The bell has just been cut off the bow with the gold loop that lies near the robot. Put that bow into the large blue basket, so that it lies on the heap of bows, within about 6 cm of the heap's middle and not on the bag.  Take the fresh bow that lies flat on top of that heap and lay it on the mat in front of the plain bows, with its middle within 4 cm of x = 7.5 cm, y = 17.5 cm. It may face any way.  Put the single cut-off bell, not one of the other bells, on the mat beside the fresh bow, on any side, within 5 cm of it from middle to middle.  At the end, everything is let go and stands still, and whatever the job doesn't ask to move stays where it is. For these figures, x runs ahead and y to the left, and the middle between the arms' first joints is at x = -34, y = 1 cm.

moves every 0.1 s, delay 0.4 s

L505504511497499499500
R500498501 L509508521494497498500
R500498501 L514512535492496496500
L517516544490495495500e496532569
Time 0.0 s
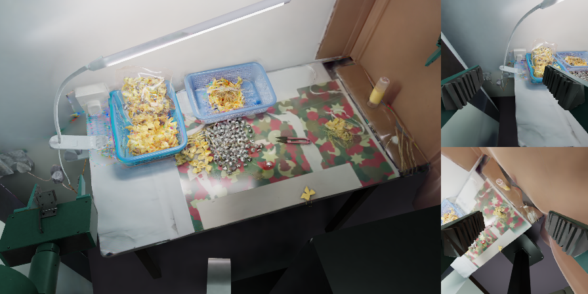C557 R637651403495597525588516455080e698614370 L420667332475538589597503526080e455648199

L519516550489495495495e496529580
L519516551488495495495
L521516552488494494495
L522516552487494494500
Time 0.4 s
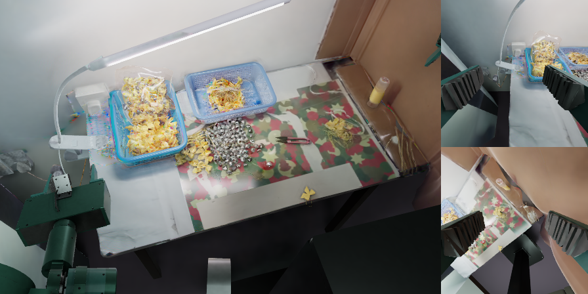C557 R637651403495597525588516455080e698614370 L427674345474551582595499531080e456656218

L521515553488495494500e503495581
L521516552488495494500e499487577
L519519550487494495495
L520521550488494495495
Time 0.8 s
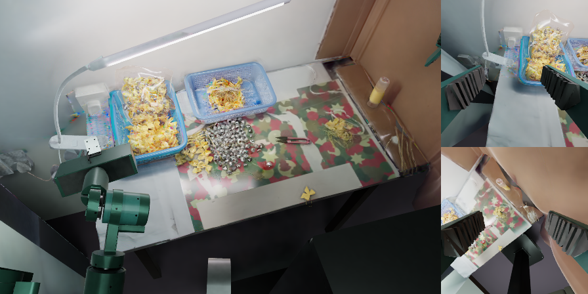C557 R637651403495597525588516455080e698614370 L434682367472567569593500538074e458662252

L518525545489495495495
L515528539489495495500e498470555
L512528530491496496500e495472544
L507526523492497497500
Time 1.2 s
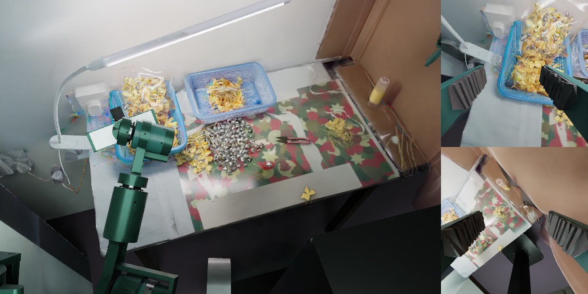C557 R637651403495597525588516455080e698614370 L443692389474581552589500545070e460655283

L504521515494497498500
L504515511496498498500
L502506506
hold
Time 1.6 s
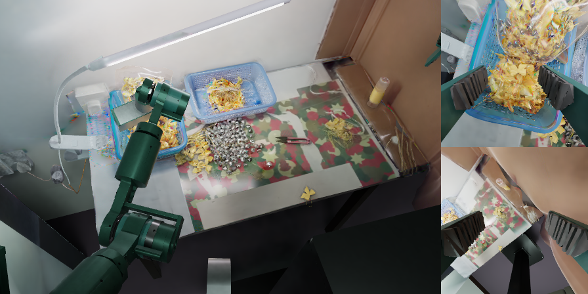C557 R637651403495597525588516455080e698614370 L449705402477590538586501550067e461645302

hold
hold
L500508499500499500495
L500515499500499500495
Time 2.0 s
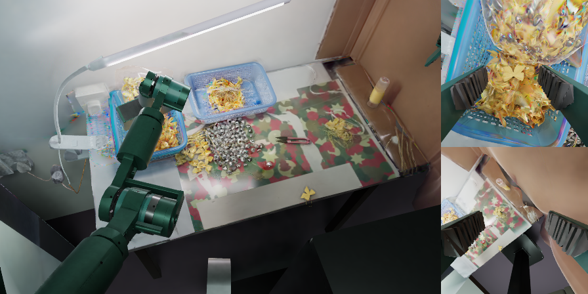C557 R637651403495597525588516455080e698614370 L449709404478592534585501552067e461639308

L500516499500500501494
L500515499
L500511500
L500508500
L500504500500500500495
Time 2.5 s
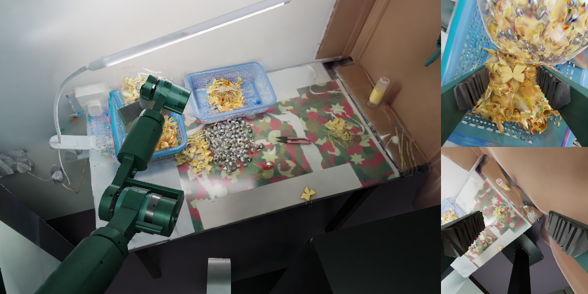C557 R637651403495597525588516455080e698614370 L449713404478591534585501553061e461639309

L500501500500499500495
L500500500500499500490
L500500500500500500490
L500500500500500500490
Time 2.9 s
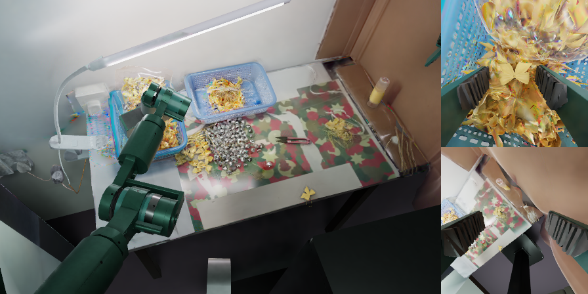C557 R637651403495597525588516455080e698614370 L449717404477591534585501553058e461639309

L500500500500500500490
L500499500500500500490
L500500500500500500490
L500500500500500500490
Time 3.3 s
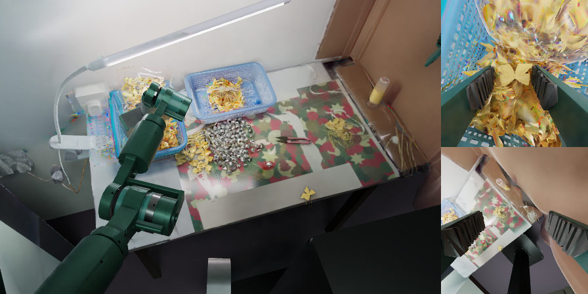C557 R637651403495597525588516455080e698614370 L449717404477591534585501553047e461639309

L500500500500500500490
L500500500500500500490
L500500500500500500490
L500500500500500500495
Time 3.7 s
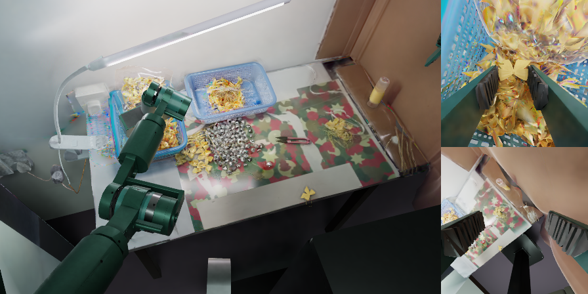C557 R637651403495597525588516455080e698614370 L449717405477591534585501553036e461639309

L500500500500500500495
L500500500500500500495
L500500500500500500505
hold
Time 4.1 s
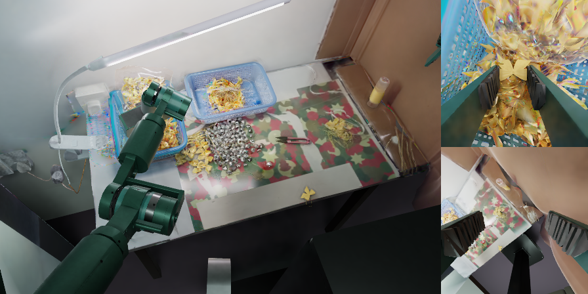C557 R637651403495597525588516455080e698614370 L449717405477591534585501553034e461639309

hold
L502488498500503500500
L503476496500506500500
L508467489500510500500
L514461482500512500500
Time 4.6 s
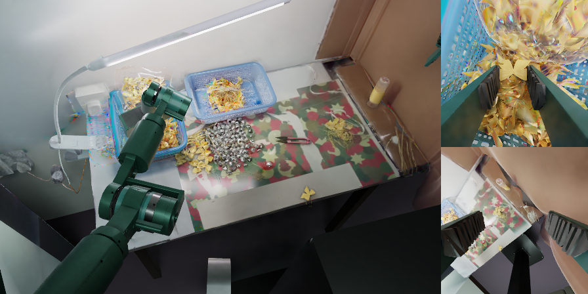C557 R637651403495597525588516455080e698614370 L449717405477591534585501553034e461640308

L526471472500513500500
L536482464500514500500
L540497459499514499500e501520467
L541505460499515499500e498519467
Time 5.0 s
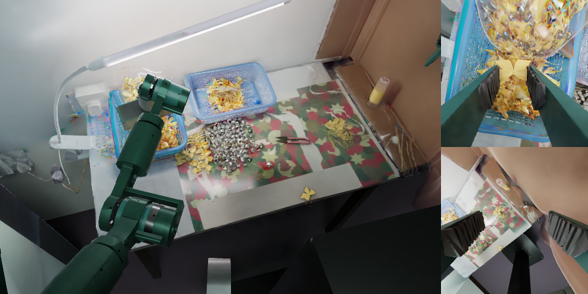C557 R637651403495597525588516455080e698614370 L452703400482591537591501541034e462644302

L541509461499515500500
L541511459500514500500
L540519462500514500500
L536527465499514500500e490512470
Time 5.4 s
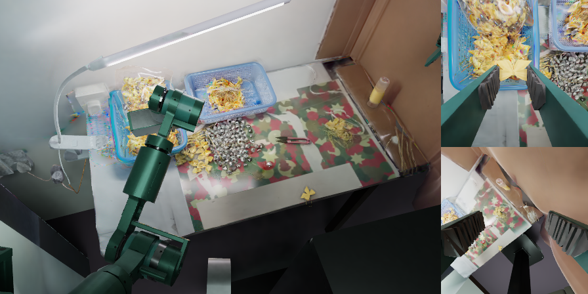C557 R637651403495597525588516455080e698614370 L470699385492591540598500520034e464652290

L527533473500513500500e481509477
L516538481500512500500
L510535488499509500500
L508530492500505500500
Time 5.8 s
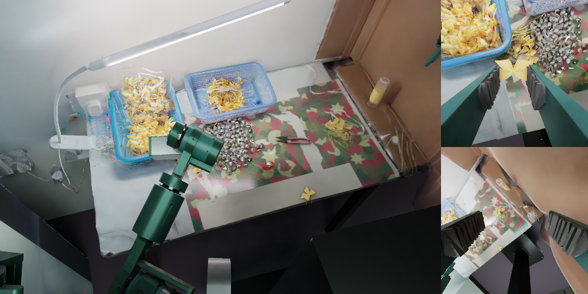C557 R637651403495597525588516455080e698614370 L488706369500592540600500499034e465657276

L504522495
L501517497e490500501
L500508500e490500504
L499502500
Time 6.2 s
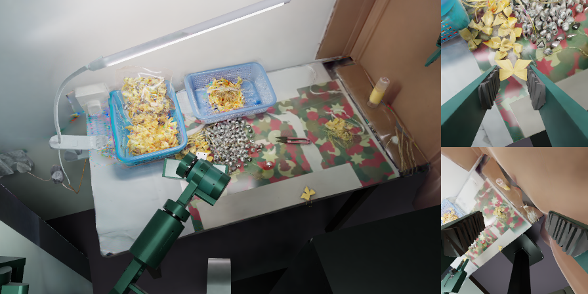C557 R637651403495597525588516455080e698614370 L493720364506591541599500486034e460660270

hold
hold
hold
L499502500
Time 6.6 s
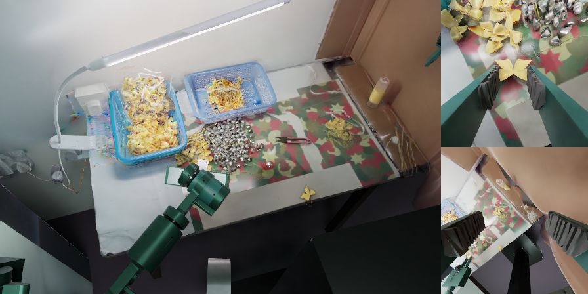C557 R637651403495597525588516455080e698614370 L493725362506592540599500486034e458660269

L499503501
L500504501
L500504500500501501500
L500503500e493499505
L500503500e492499505
L499503500
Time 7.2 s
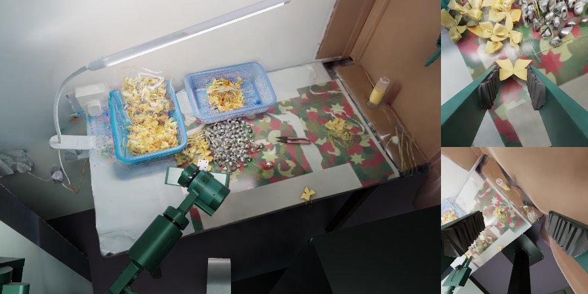C557 R637651403495597525588516455080e698614370 L493726363506591540599500486034e458660269

L500502500
L500502500
hold
L500502500
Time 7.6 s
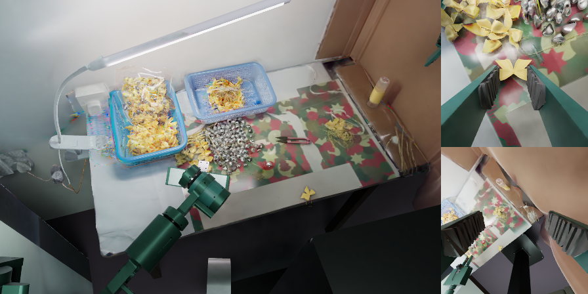C557 R637651403495597525588516455080e698614370 L493727363505591540599501485034e456660270

L500502500
L500502500e493499504
Le493499504
L500500500
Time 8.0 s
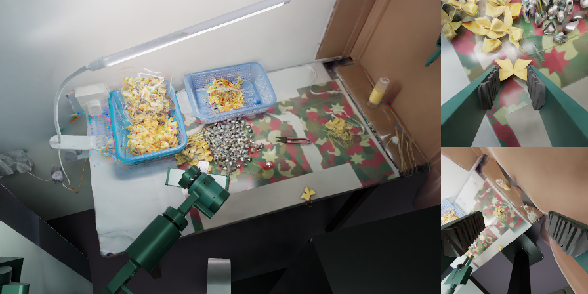C557 R637651403495597525588516455080e698614370 L493728363505591540599501485034e456660271

hold
L500500499
L499500499
L499500500500500500515
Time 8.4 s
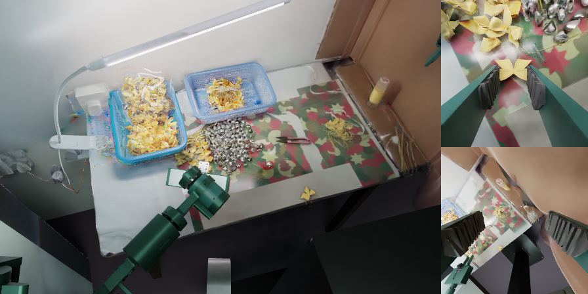C557 R637651403495597525588516455080e698614370 L493728363505591540599501485034e454660271

L500500500500500500515
L500499500500500500509
hold
hold
hold
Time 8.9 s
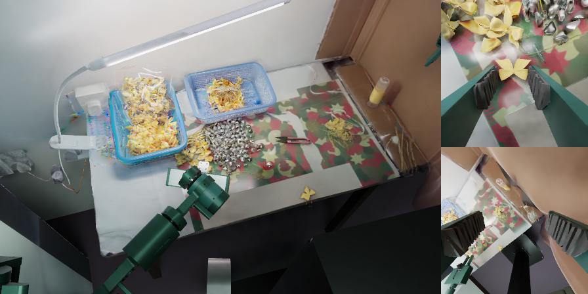C557 R637651403495597525588516455080e698614370 L493728363505591540599501485049e454660271

L501487500500502500500
L501474500500504500500
L514465505501505500500
L527462510501506500500
L544475516501507499495
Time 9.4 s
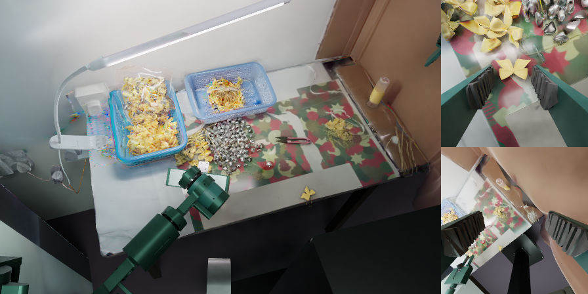C557 R637651403495597525588516455080e698614370 L493726362506592540599501484049e455659272

L555490520501508499495
L560496521501508499493
L559497521501508499495
L556501520501508500494e528476532
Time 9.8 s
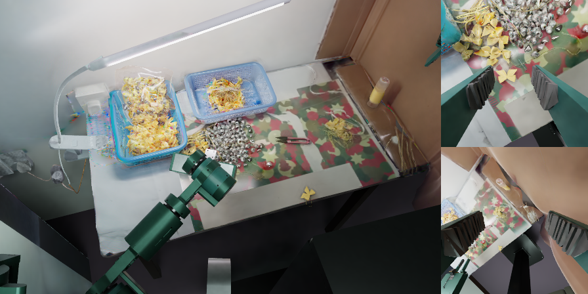C557 R637651403495597525588516455080e698614370 L502713367509591541597502476047e459657278

L554503519501507500495e528473532
L541510516501506500495
L533517511501505499500
L519520506500504499500
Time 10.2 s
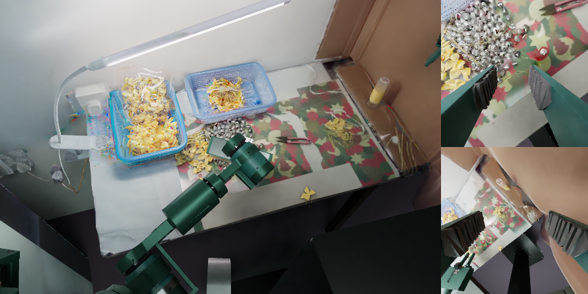C557 R637651403495597525588516455080e698614370 L527714375514591540593501464039e472650289

L510518502500503500500
L505509501
L503501500e497498505
Le494499505
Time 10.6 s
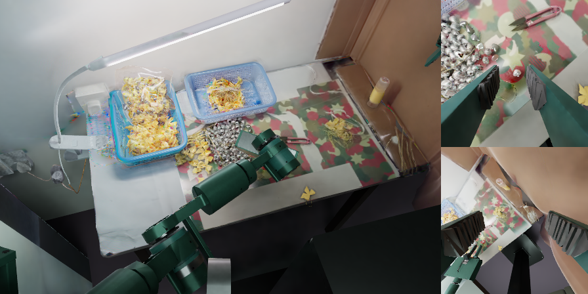C557 R637651403495597525588516455080e698614370 L541720380518590539590500457035e482642297

L500500500
hold
hold
hold
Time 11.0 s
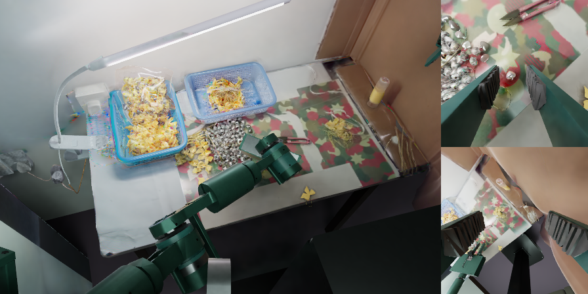C557 R637651403495597525588516455080e698614370 L543722380519590539590501455035e484640298

hold
L500502500
L499503501
L499504501
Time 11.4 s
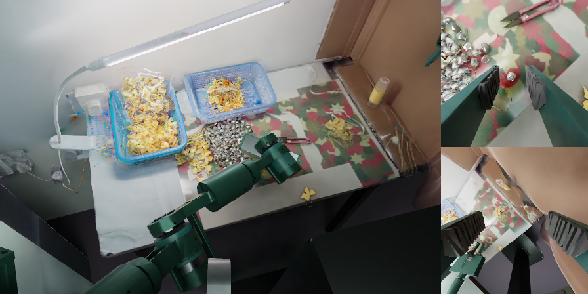C557 R637651403495597525588516455080e698614370 L543722380519590539590501456035e483640298

L499504500
L499503500e493499505
L499503501e492498507
L497504502
L499504501
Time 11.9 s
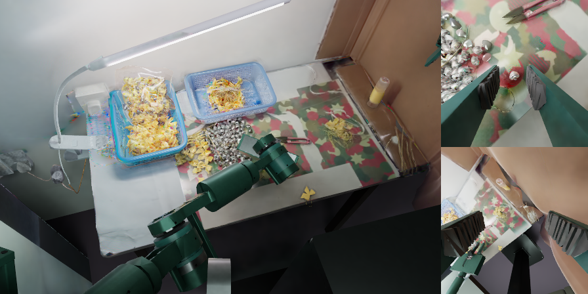C557 R637651403495597525588516455080e698614370 L541724381518590539590501456035e483640299

L500504500
L500503500
L499503500e495499504
L500502500e494499505
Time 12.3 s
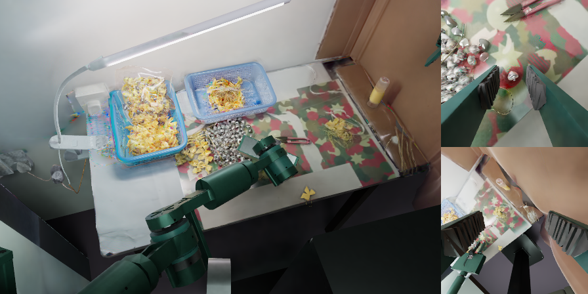C557 R637651403495597525588516455080e698614370 L541726381518590539590501456035e482639300

L501501501
L499502501
hold
L500501500
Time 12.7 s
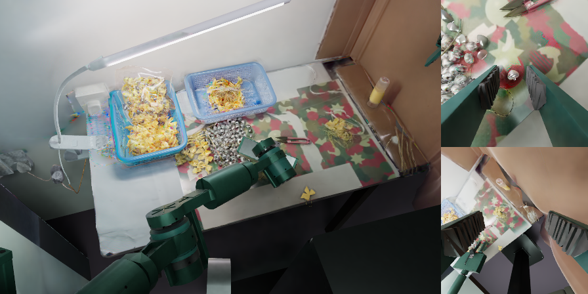C557 R637651403495597525588516455080e698614370 L542727380519590539590501456035e482638301

Le494499504
L500501500e493499505
L500501501
L499502500
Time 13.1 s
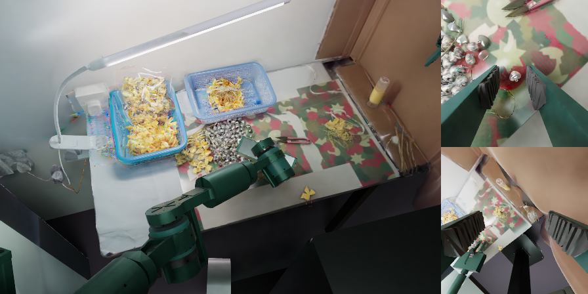C557 R637651403495597525588516455080e698614370 L541727381518590539590501456035e482638302

hold
L500502500
hold
Le494498505
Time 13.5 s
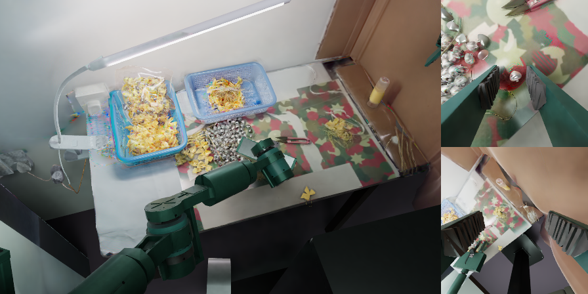C557 R637651403495597525588516455080e698614370 L541728381518590539590501456035e481637303

L500501500e493498506
L499502500
L500500500
L500500500
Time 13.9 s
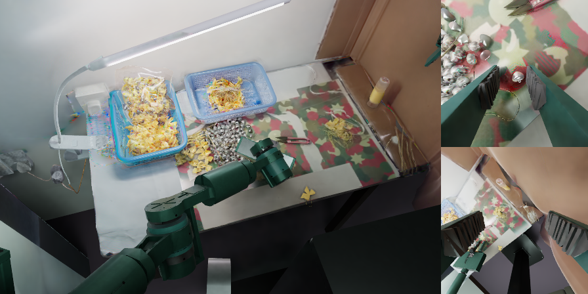C557 R637651403495597525588516455080e698614370 L541728381518590539590501456035e481637303

hold
hold
L500501500500500500495
L500500500500500500495
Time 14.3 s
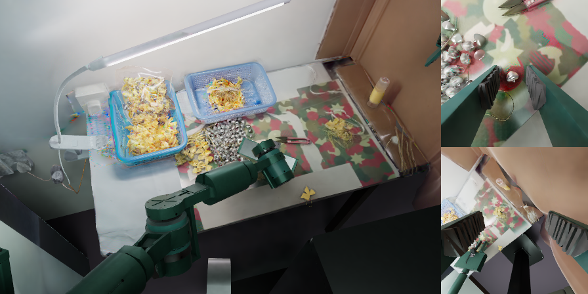C557 R637651403495597525588516455080e698614370 L542728380519590539590501456035e481636303

L500500500500500500490
L500500500500500500490
L500500500500500500490
L500500500500500500490
L500500500500500500490
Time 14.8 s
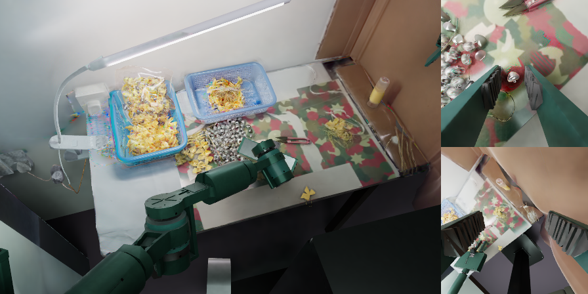C557 R637651403495597525588516455080e698614370 L542728381519590539590501456027e481636304

L500500500500500500492
L500500500500500500492
L500500500500500500495
L500500500500500500505
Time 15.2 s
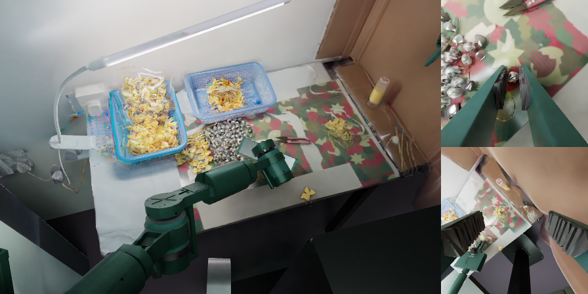C557 R637651403495597525588516455080e698614370 L542728381519590539590501456016e481636304

hold
hold
hold
hold
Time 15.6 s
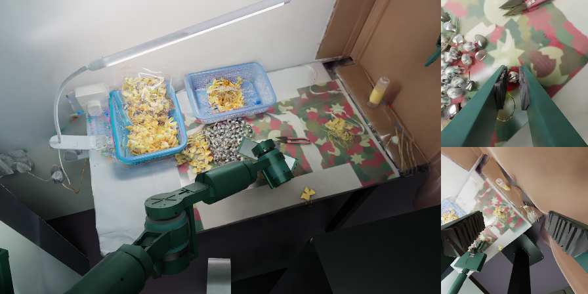C557 R637651403495597525588516455080e698614370 L542728381519590539590501456016e480636304

L498487499500498500500
L496474498500496500500
L478469493500495500500
L464469485500493500500
L449483479500492501500
L445495474500492501500
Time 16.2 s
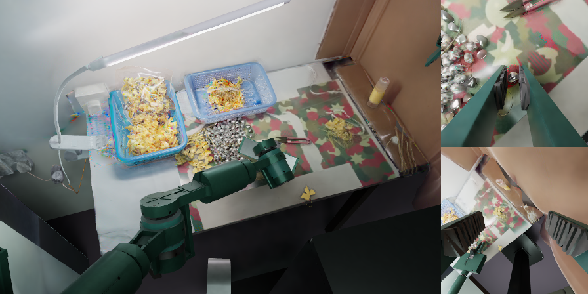C557 R637651403495597525588516455080e698614370 L541723380518590539591501458016e474638305

L441501472499492501500
L443501472499492500500
L445504474499492500500
L449506476500493501500
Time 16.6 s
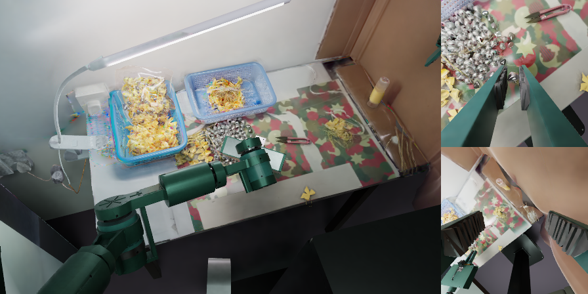C557 R637651403495597525588516455080e698614370 L523714371513590541595501469016e454643302

L460512482500494501500e475511471
L468518485499495500500e483510473
L482519491499496500500
L491518497
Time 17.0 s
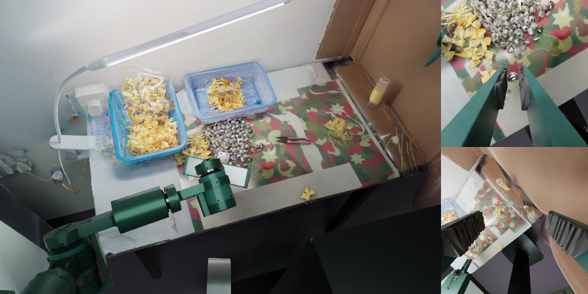C557 R637651403495597525588516455080e698614370 L501715360509590542598500479016e436649292

L497510499
L499502499
hold
hold
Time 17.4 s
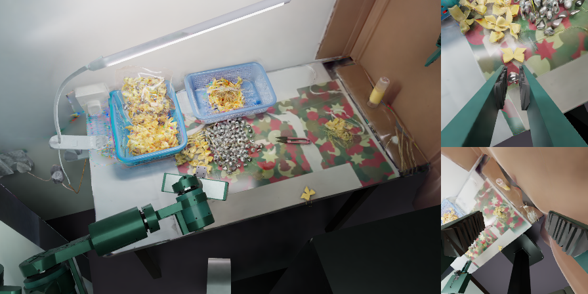C557 R637651403495597525588516455080e698614370 L491723357506591541599501485016e430651284

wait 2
L500502500
L501504500
L502504500
L501504500
L501503501
L501503500
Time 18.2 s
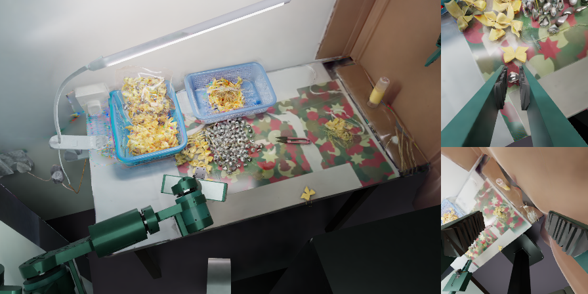C557 R637651403495597525588516455080e698614370 L491724356505591541599501485016e430652284

L501504500
L501504500
L501503500
L501502500
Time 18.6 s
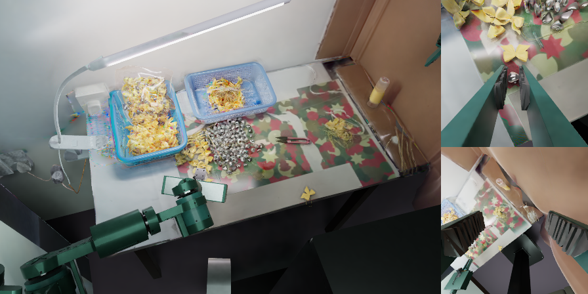C557 R637651403495597525588516455080e698614370 L491725357505591541599501485016e431652284

L500503500
L500503500
hold
L500501500
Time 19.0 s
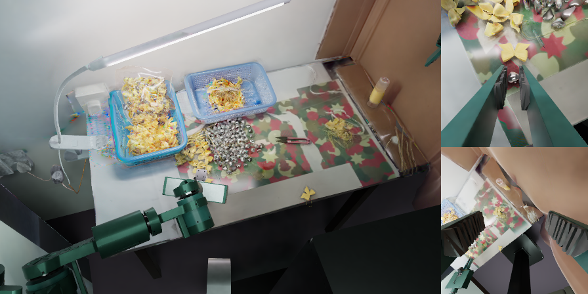C557 R637651403495597525588516455080e698614370 L492727357505591541599501485016e431652283

L500502500
L500502500
L500502500
hold
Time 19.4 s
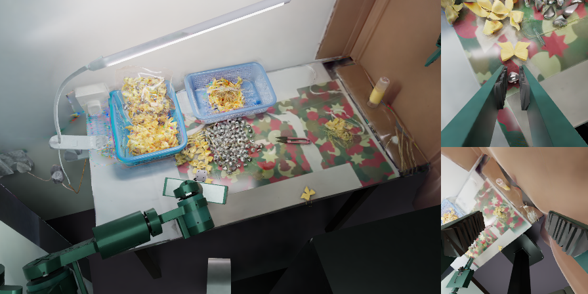C557 R637651403495597525588516455080e698614370 L492728357505591541599501485016e431652283

hold
hold
L500499500
L500498499
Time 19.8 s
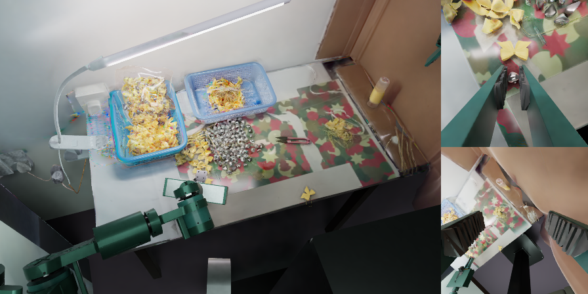C557 R637651403495597525588516455080e698614370 L492728356505591541599501485016e431652283

hold
L500500500500500500514
L499500500500500500512
L500500500500500500506
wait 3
L500487500500502500500
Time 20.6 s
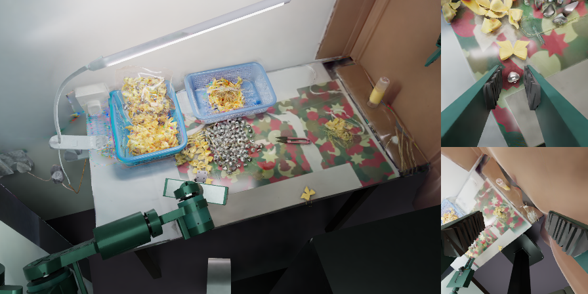C557 R637651403495597525588516455080e698614370 L492728356506591541599501485028e431652283

L501474500501504500500
L514465501501506499500
L527461501501508499500
L545473502502509499500
L556489502502509499500
L561496501502510499507e544503509
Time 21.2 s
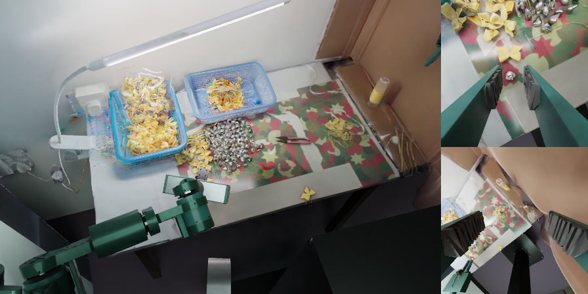C557 R637651403495597525588516455080e698614370 L494719356507591541598501480028e432651285

L562498501502510500507e547501506
L562498500501510499506
L561498501501510499500
L562498501502509499505
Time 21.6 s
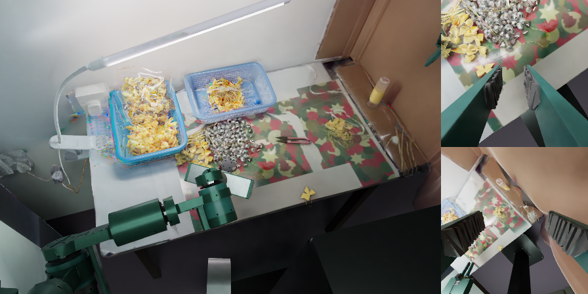C557 R637651403495597525588516455080e698614370 L515712356515590542594501466031e443650291

L563497501502509499500
L558502501502509499505
L556505501501509499500
L542514501501508499500
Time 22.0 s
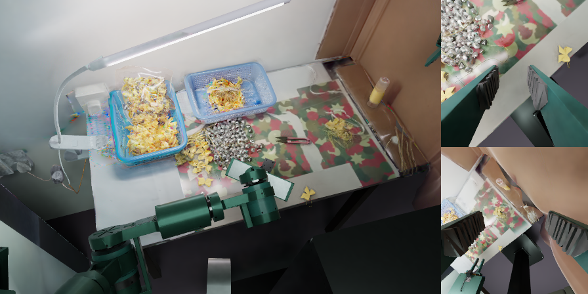C557 R637651403495597525588516455080e698614370 L541712357521588542589501454039e461648295

L532520501501507499500
L518522500501505500500
L509519501501503500500
L504510500e503497502
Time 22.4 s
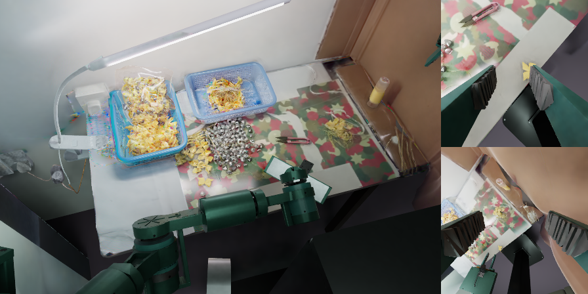C557 R637651403495597525588516455080e698614370 L565714358529587541582500442044e478643297

L501502499e498498505
L500499501
hold
hold
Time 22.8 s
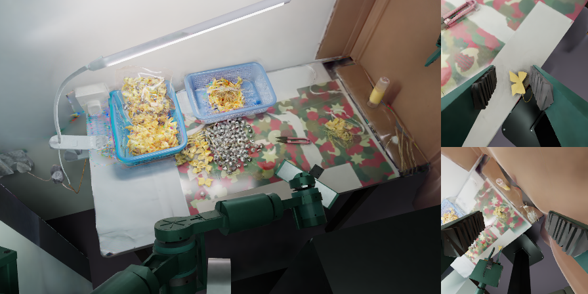C557 R637651403495597525588516455080e698614370 L568723358529587539579501439044e485641296

hold
L500502499
L500503499
L500504499
L500504499
L500504498e497497506
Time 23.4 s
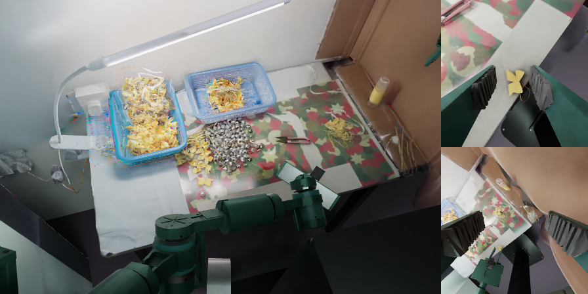C557 R637651403495597525588516455080e698614370 L569722358530587540579501438044e485640296

L500504498e496497507
L499503500
L499504500
L500504499500500499500
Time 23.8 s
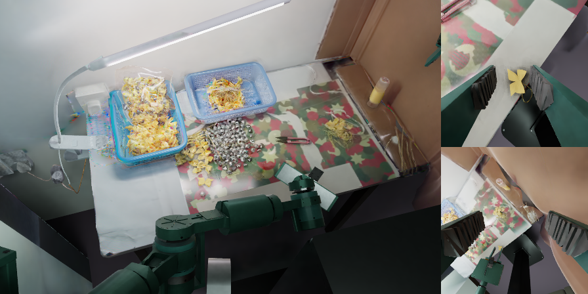C557 R637651403495597525588516455080e698614370 L568725357530587540579501439044e485640296

L500503499
L500503500
L500503500e500496506
L500503500e499495507
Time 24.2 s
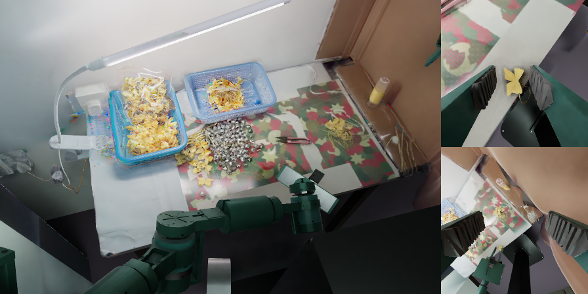C557 R637651403495597525588516455080e698614370 L569725357530586540579501438044e485639297

L499501501
L499501501
L499502501
hold
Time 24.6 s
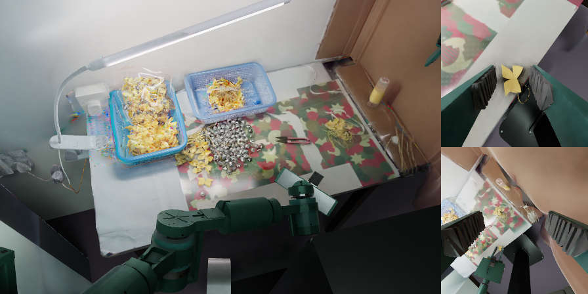C557 R637651403495597525588516455080e698614370 L569727356531586540579500438044e485639298

L500501500
L500501500
L500502499e500495506
Le500495507
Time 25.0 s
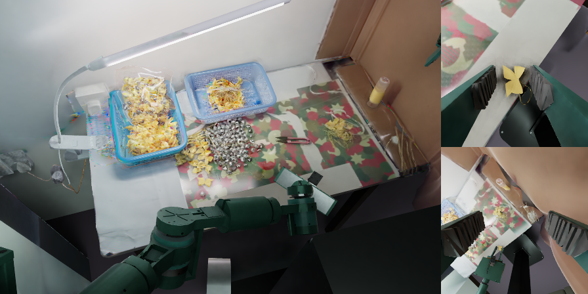C557 R637651403495597525588516455080e698614370 L568727357531586540579500438044e485639299

hold
hold
hold
hold
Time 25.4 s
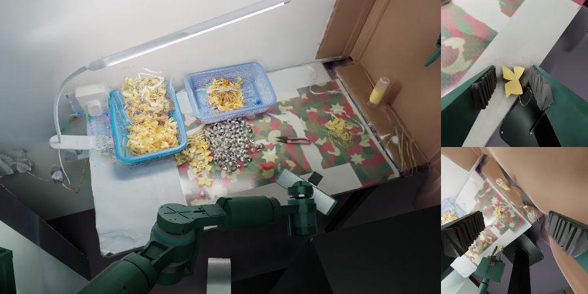C557 R637651403495597525588516455080e698614370 L569728357531586540579501438044e485638300

L500500500500500500495
L500500500500500500495
L500500500500500500490
L500500500500500500490
L501500499500500500490
L500500499500500500490
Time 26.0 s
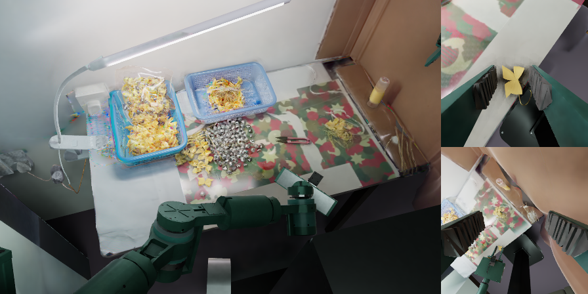C557 R637651403495597525588516455080e698614370 L569728357531586540579501438040e485637300

L500500500500500500490
L500500500500500500490
L500500500500500500490
L500500500500500500490
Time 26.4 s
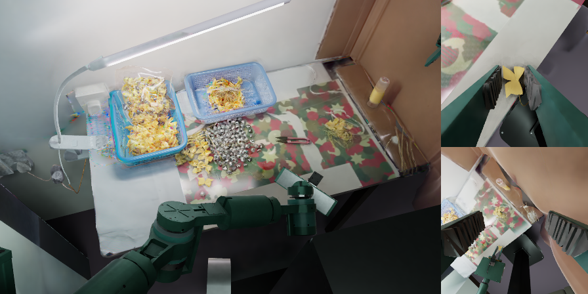C557 R637651403495597525588516455080e698614370 L569728357531586540579501438028e485637300

L500500500500500500495
L500500500500500500495
L500500500500500500495
L500500500500500500505
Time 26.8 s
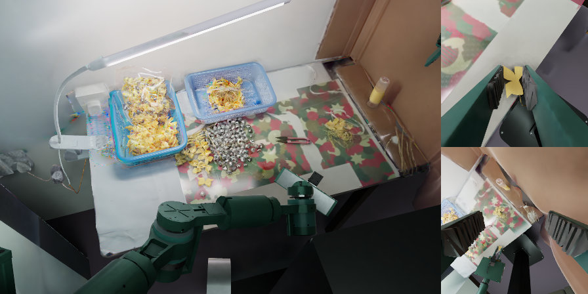C557 R637651403495597525588516455080e698614370 L569728357531586540579501438024e485637300

hold
hold
L497487500500499500500
L495474499500497500500
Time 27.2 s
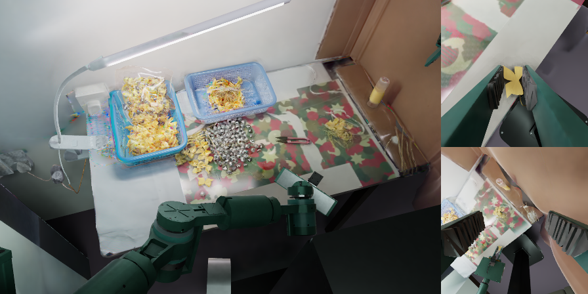C557 R637651403495597525588516455080e698614370 L569728357531586540579501438024e483637301

L484461503500495500500
L476454505500494500500
L460461513501493501500
L451470516500493500500
L443481520500492500500
L442488520500493500500
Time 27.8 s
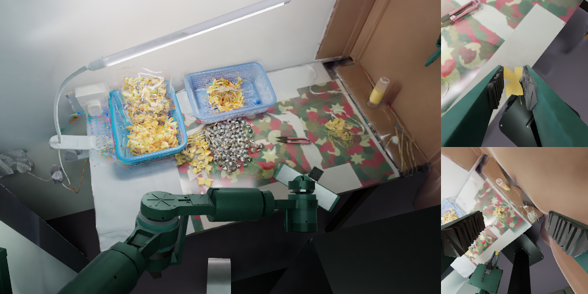C557 R637651403495597525588516455080e698614370 L563713356528587541582500443024e474636306

L442490520500493501500
L441491520500493501500e459503495
L442490520500493500500e459503492
L441491519499492500500
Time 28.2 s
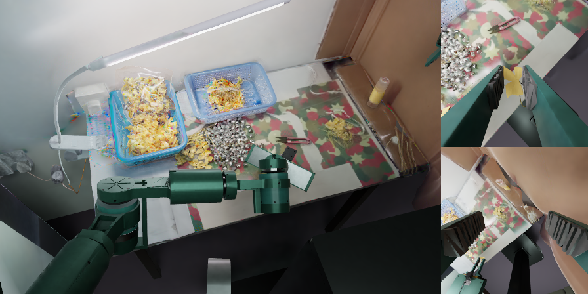C557 R637651403495597525588516455080e698614370 L541704364524586544588500452025e455636311

L441491520500492500500
L442491521500493500500
L443493523500493500500
L443495525500493500500e472496492
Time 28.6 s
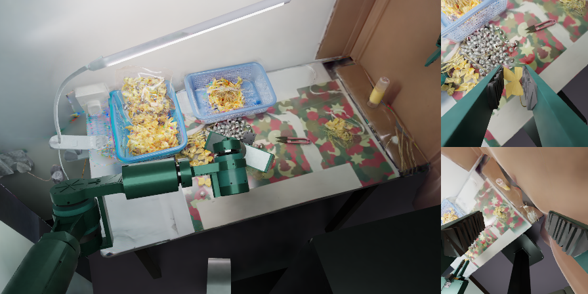C557 R637651403495597525588516455080e698614370 L516700372519587546592500462025e438635309

L444498527500493500500e477496492
L445500529499492500500
L446501530500492500500
L447501531500493500500
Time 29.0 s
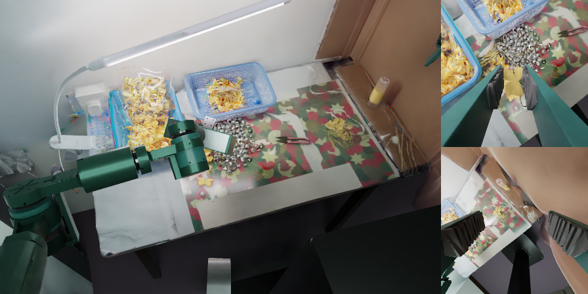C557 R637651403495597525588516455080e698614370 L492696382514587548596500471025e423632307

L451509528500493500500
L455513526500493500500e498500499
L466519519500495500500
L477523512500496500500
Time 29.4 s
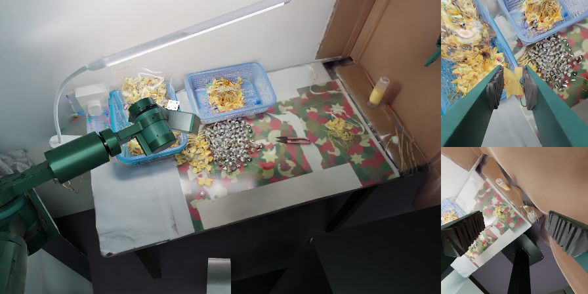C557 R637651403495597525588516455080e698614370 L469698394509587548598500482025e416629306

L485521507500497500500
L491517504500498500500
L497509502
L499503500
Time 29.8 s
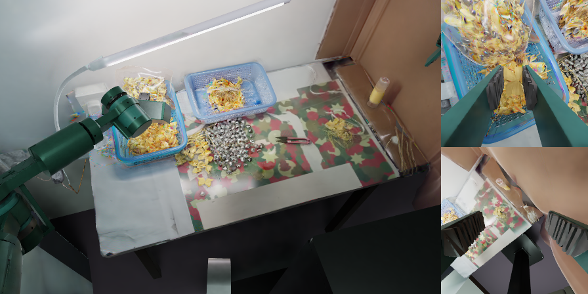C557 R637651403495597525588516455080e698614370 L452704403504587549600501491025e414629305

hold
hold
hold
L501504500
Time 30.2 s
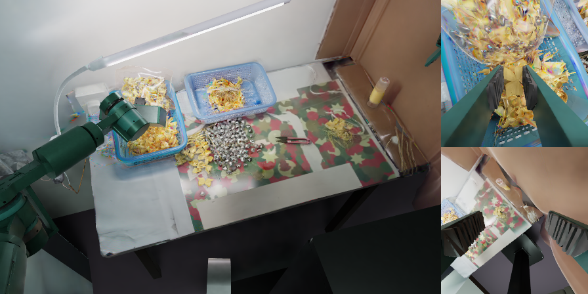C557 R637651403495597525588516455080e698614370 L450709404503587549600501493025e416630305

L501508500
L500510500
L500510500
L500507499
L500505499
L500503500
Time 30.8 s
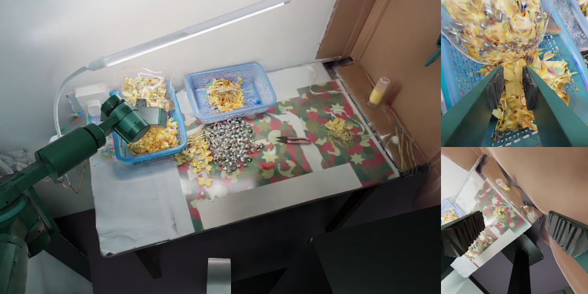C557 R637651403495597525588516455080e698614370 L450711404503587549600501493025e417631305

hold
hold
hold
L500500500500500500515
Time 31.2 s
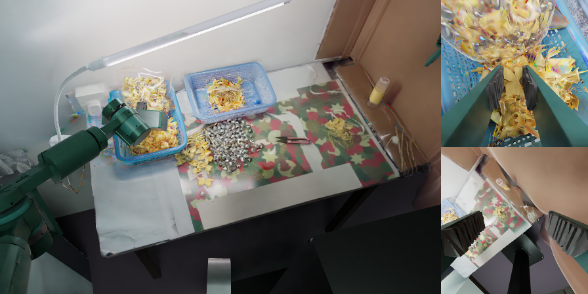C557 R637651403495597525588516455080e698614370 L450714404503587549600501493025e418632305

L500500500500500500515
L500500500500500500509
hold
hold
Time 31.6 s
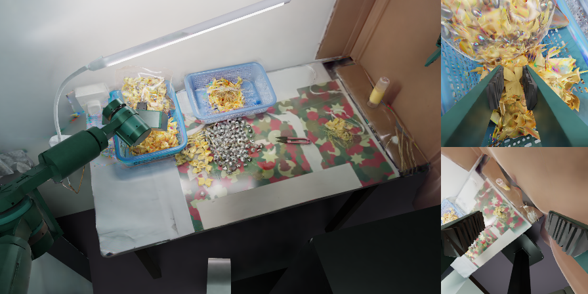C557 R637651403495597525588516455080e698614370 L450714404503587549600501493030e418632305

hold
L500488500
L500477500500499500500
L502465497
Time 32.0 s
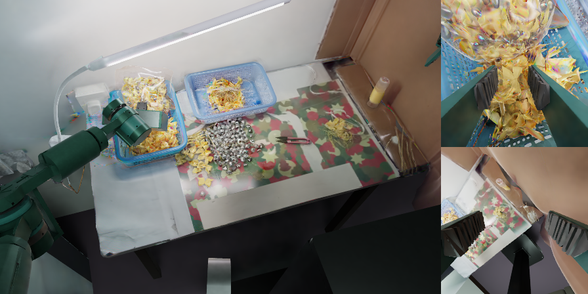C557 R637651403495597525588516455080e698614370 L450714404503587549600501493039e417631305

L503457494500498500500
L511460482500498500508
L519466470500499500508
L524480461500499501515e497513485
L527490457501498501512e503519483
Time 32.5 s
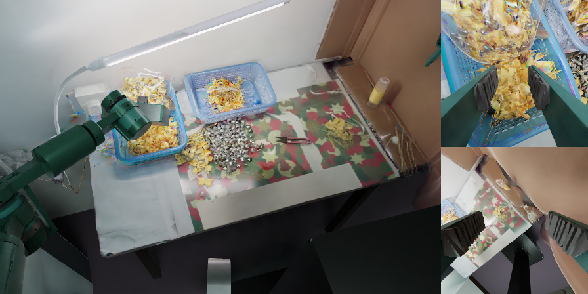C557 R637651403495597525588516455080e698614370 L453701402503587549600500494039e414630304

L527495457500498500515
L524496461500499500510
L520497468500499500511
L518498472500500500507
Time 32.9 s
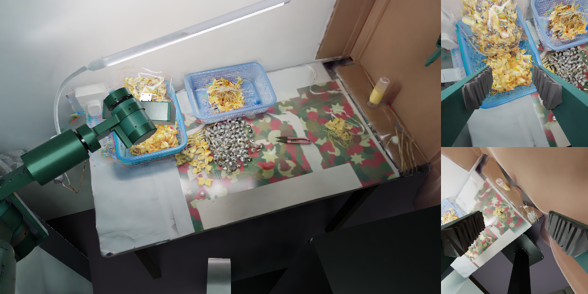C557 R637651403495597525588516455080e698614370 L462690387501587550600501497059e411631301

L513498479500500500507
L510498484e509510494
L506499492e507508496
L502500498
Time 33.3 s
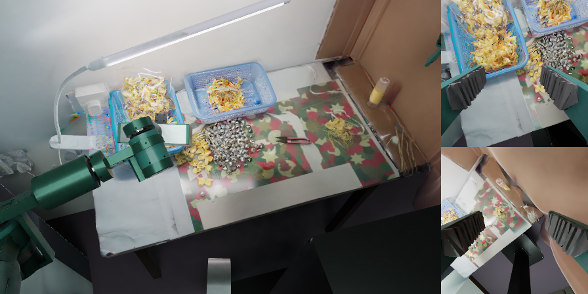C557 R637651403495597525588516455080e698614370 L471689373500587550600501498076e414636297

hold
hold
hold
hold
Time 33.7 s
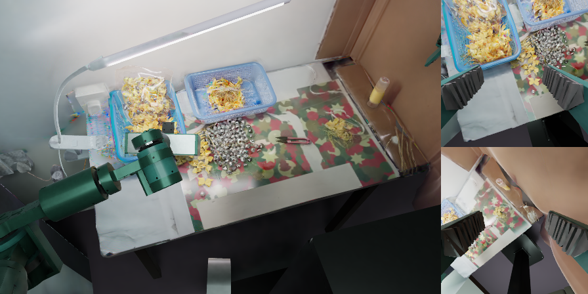C557 R637651403495597525588516455080e698614370 L474688369501587549600501498080e416639295

hold
hold
hold
hold
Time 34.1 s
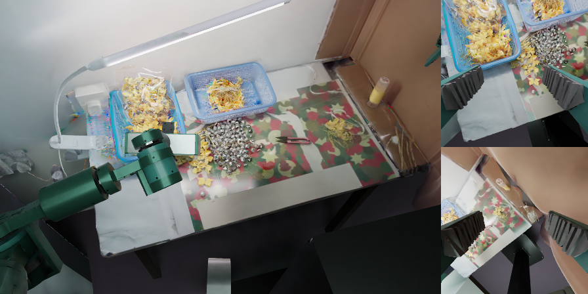C557 R637651403495597525588516455080e698614370 L474688369501587549600501498080e416639295

hold
hold
hold
hold
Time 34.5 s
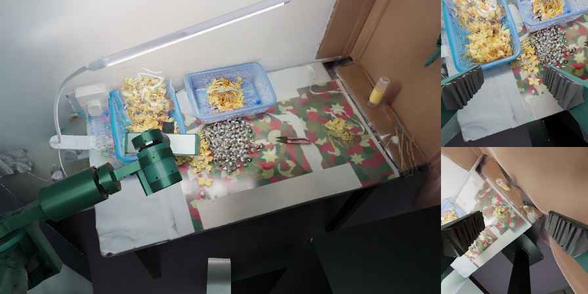C557 R637651403495597525588516455080e698614370 L474688369501587549600501498080e416639295

done
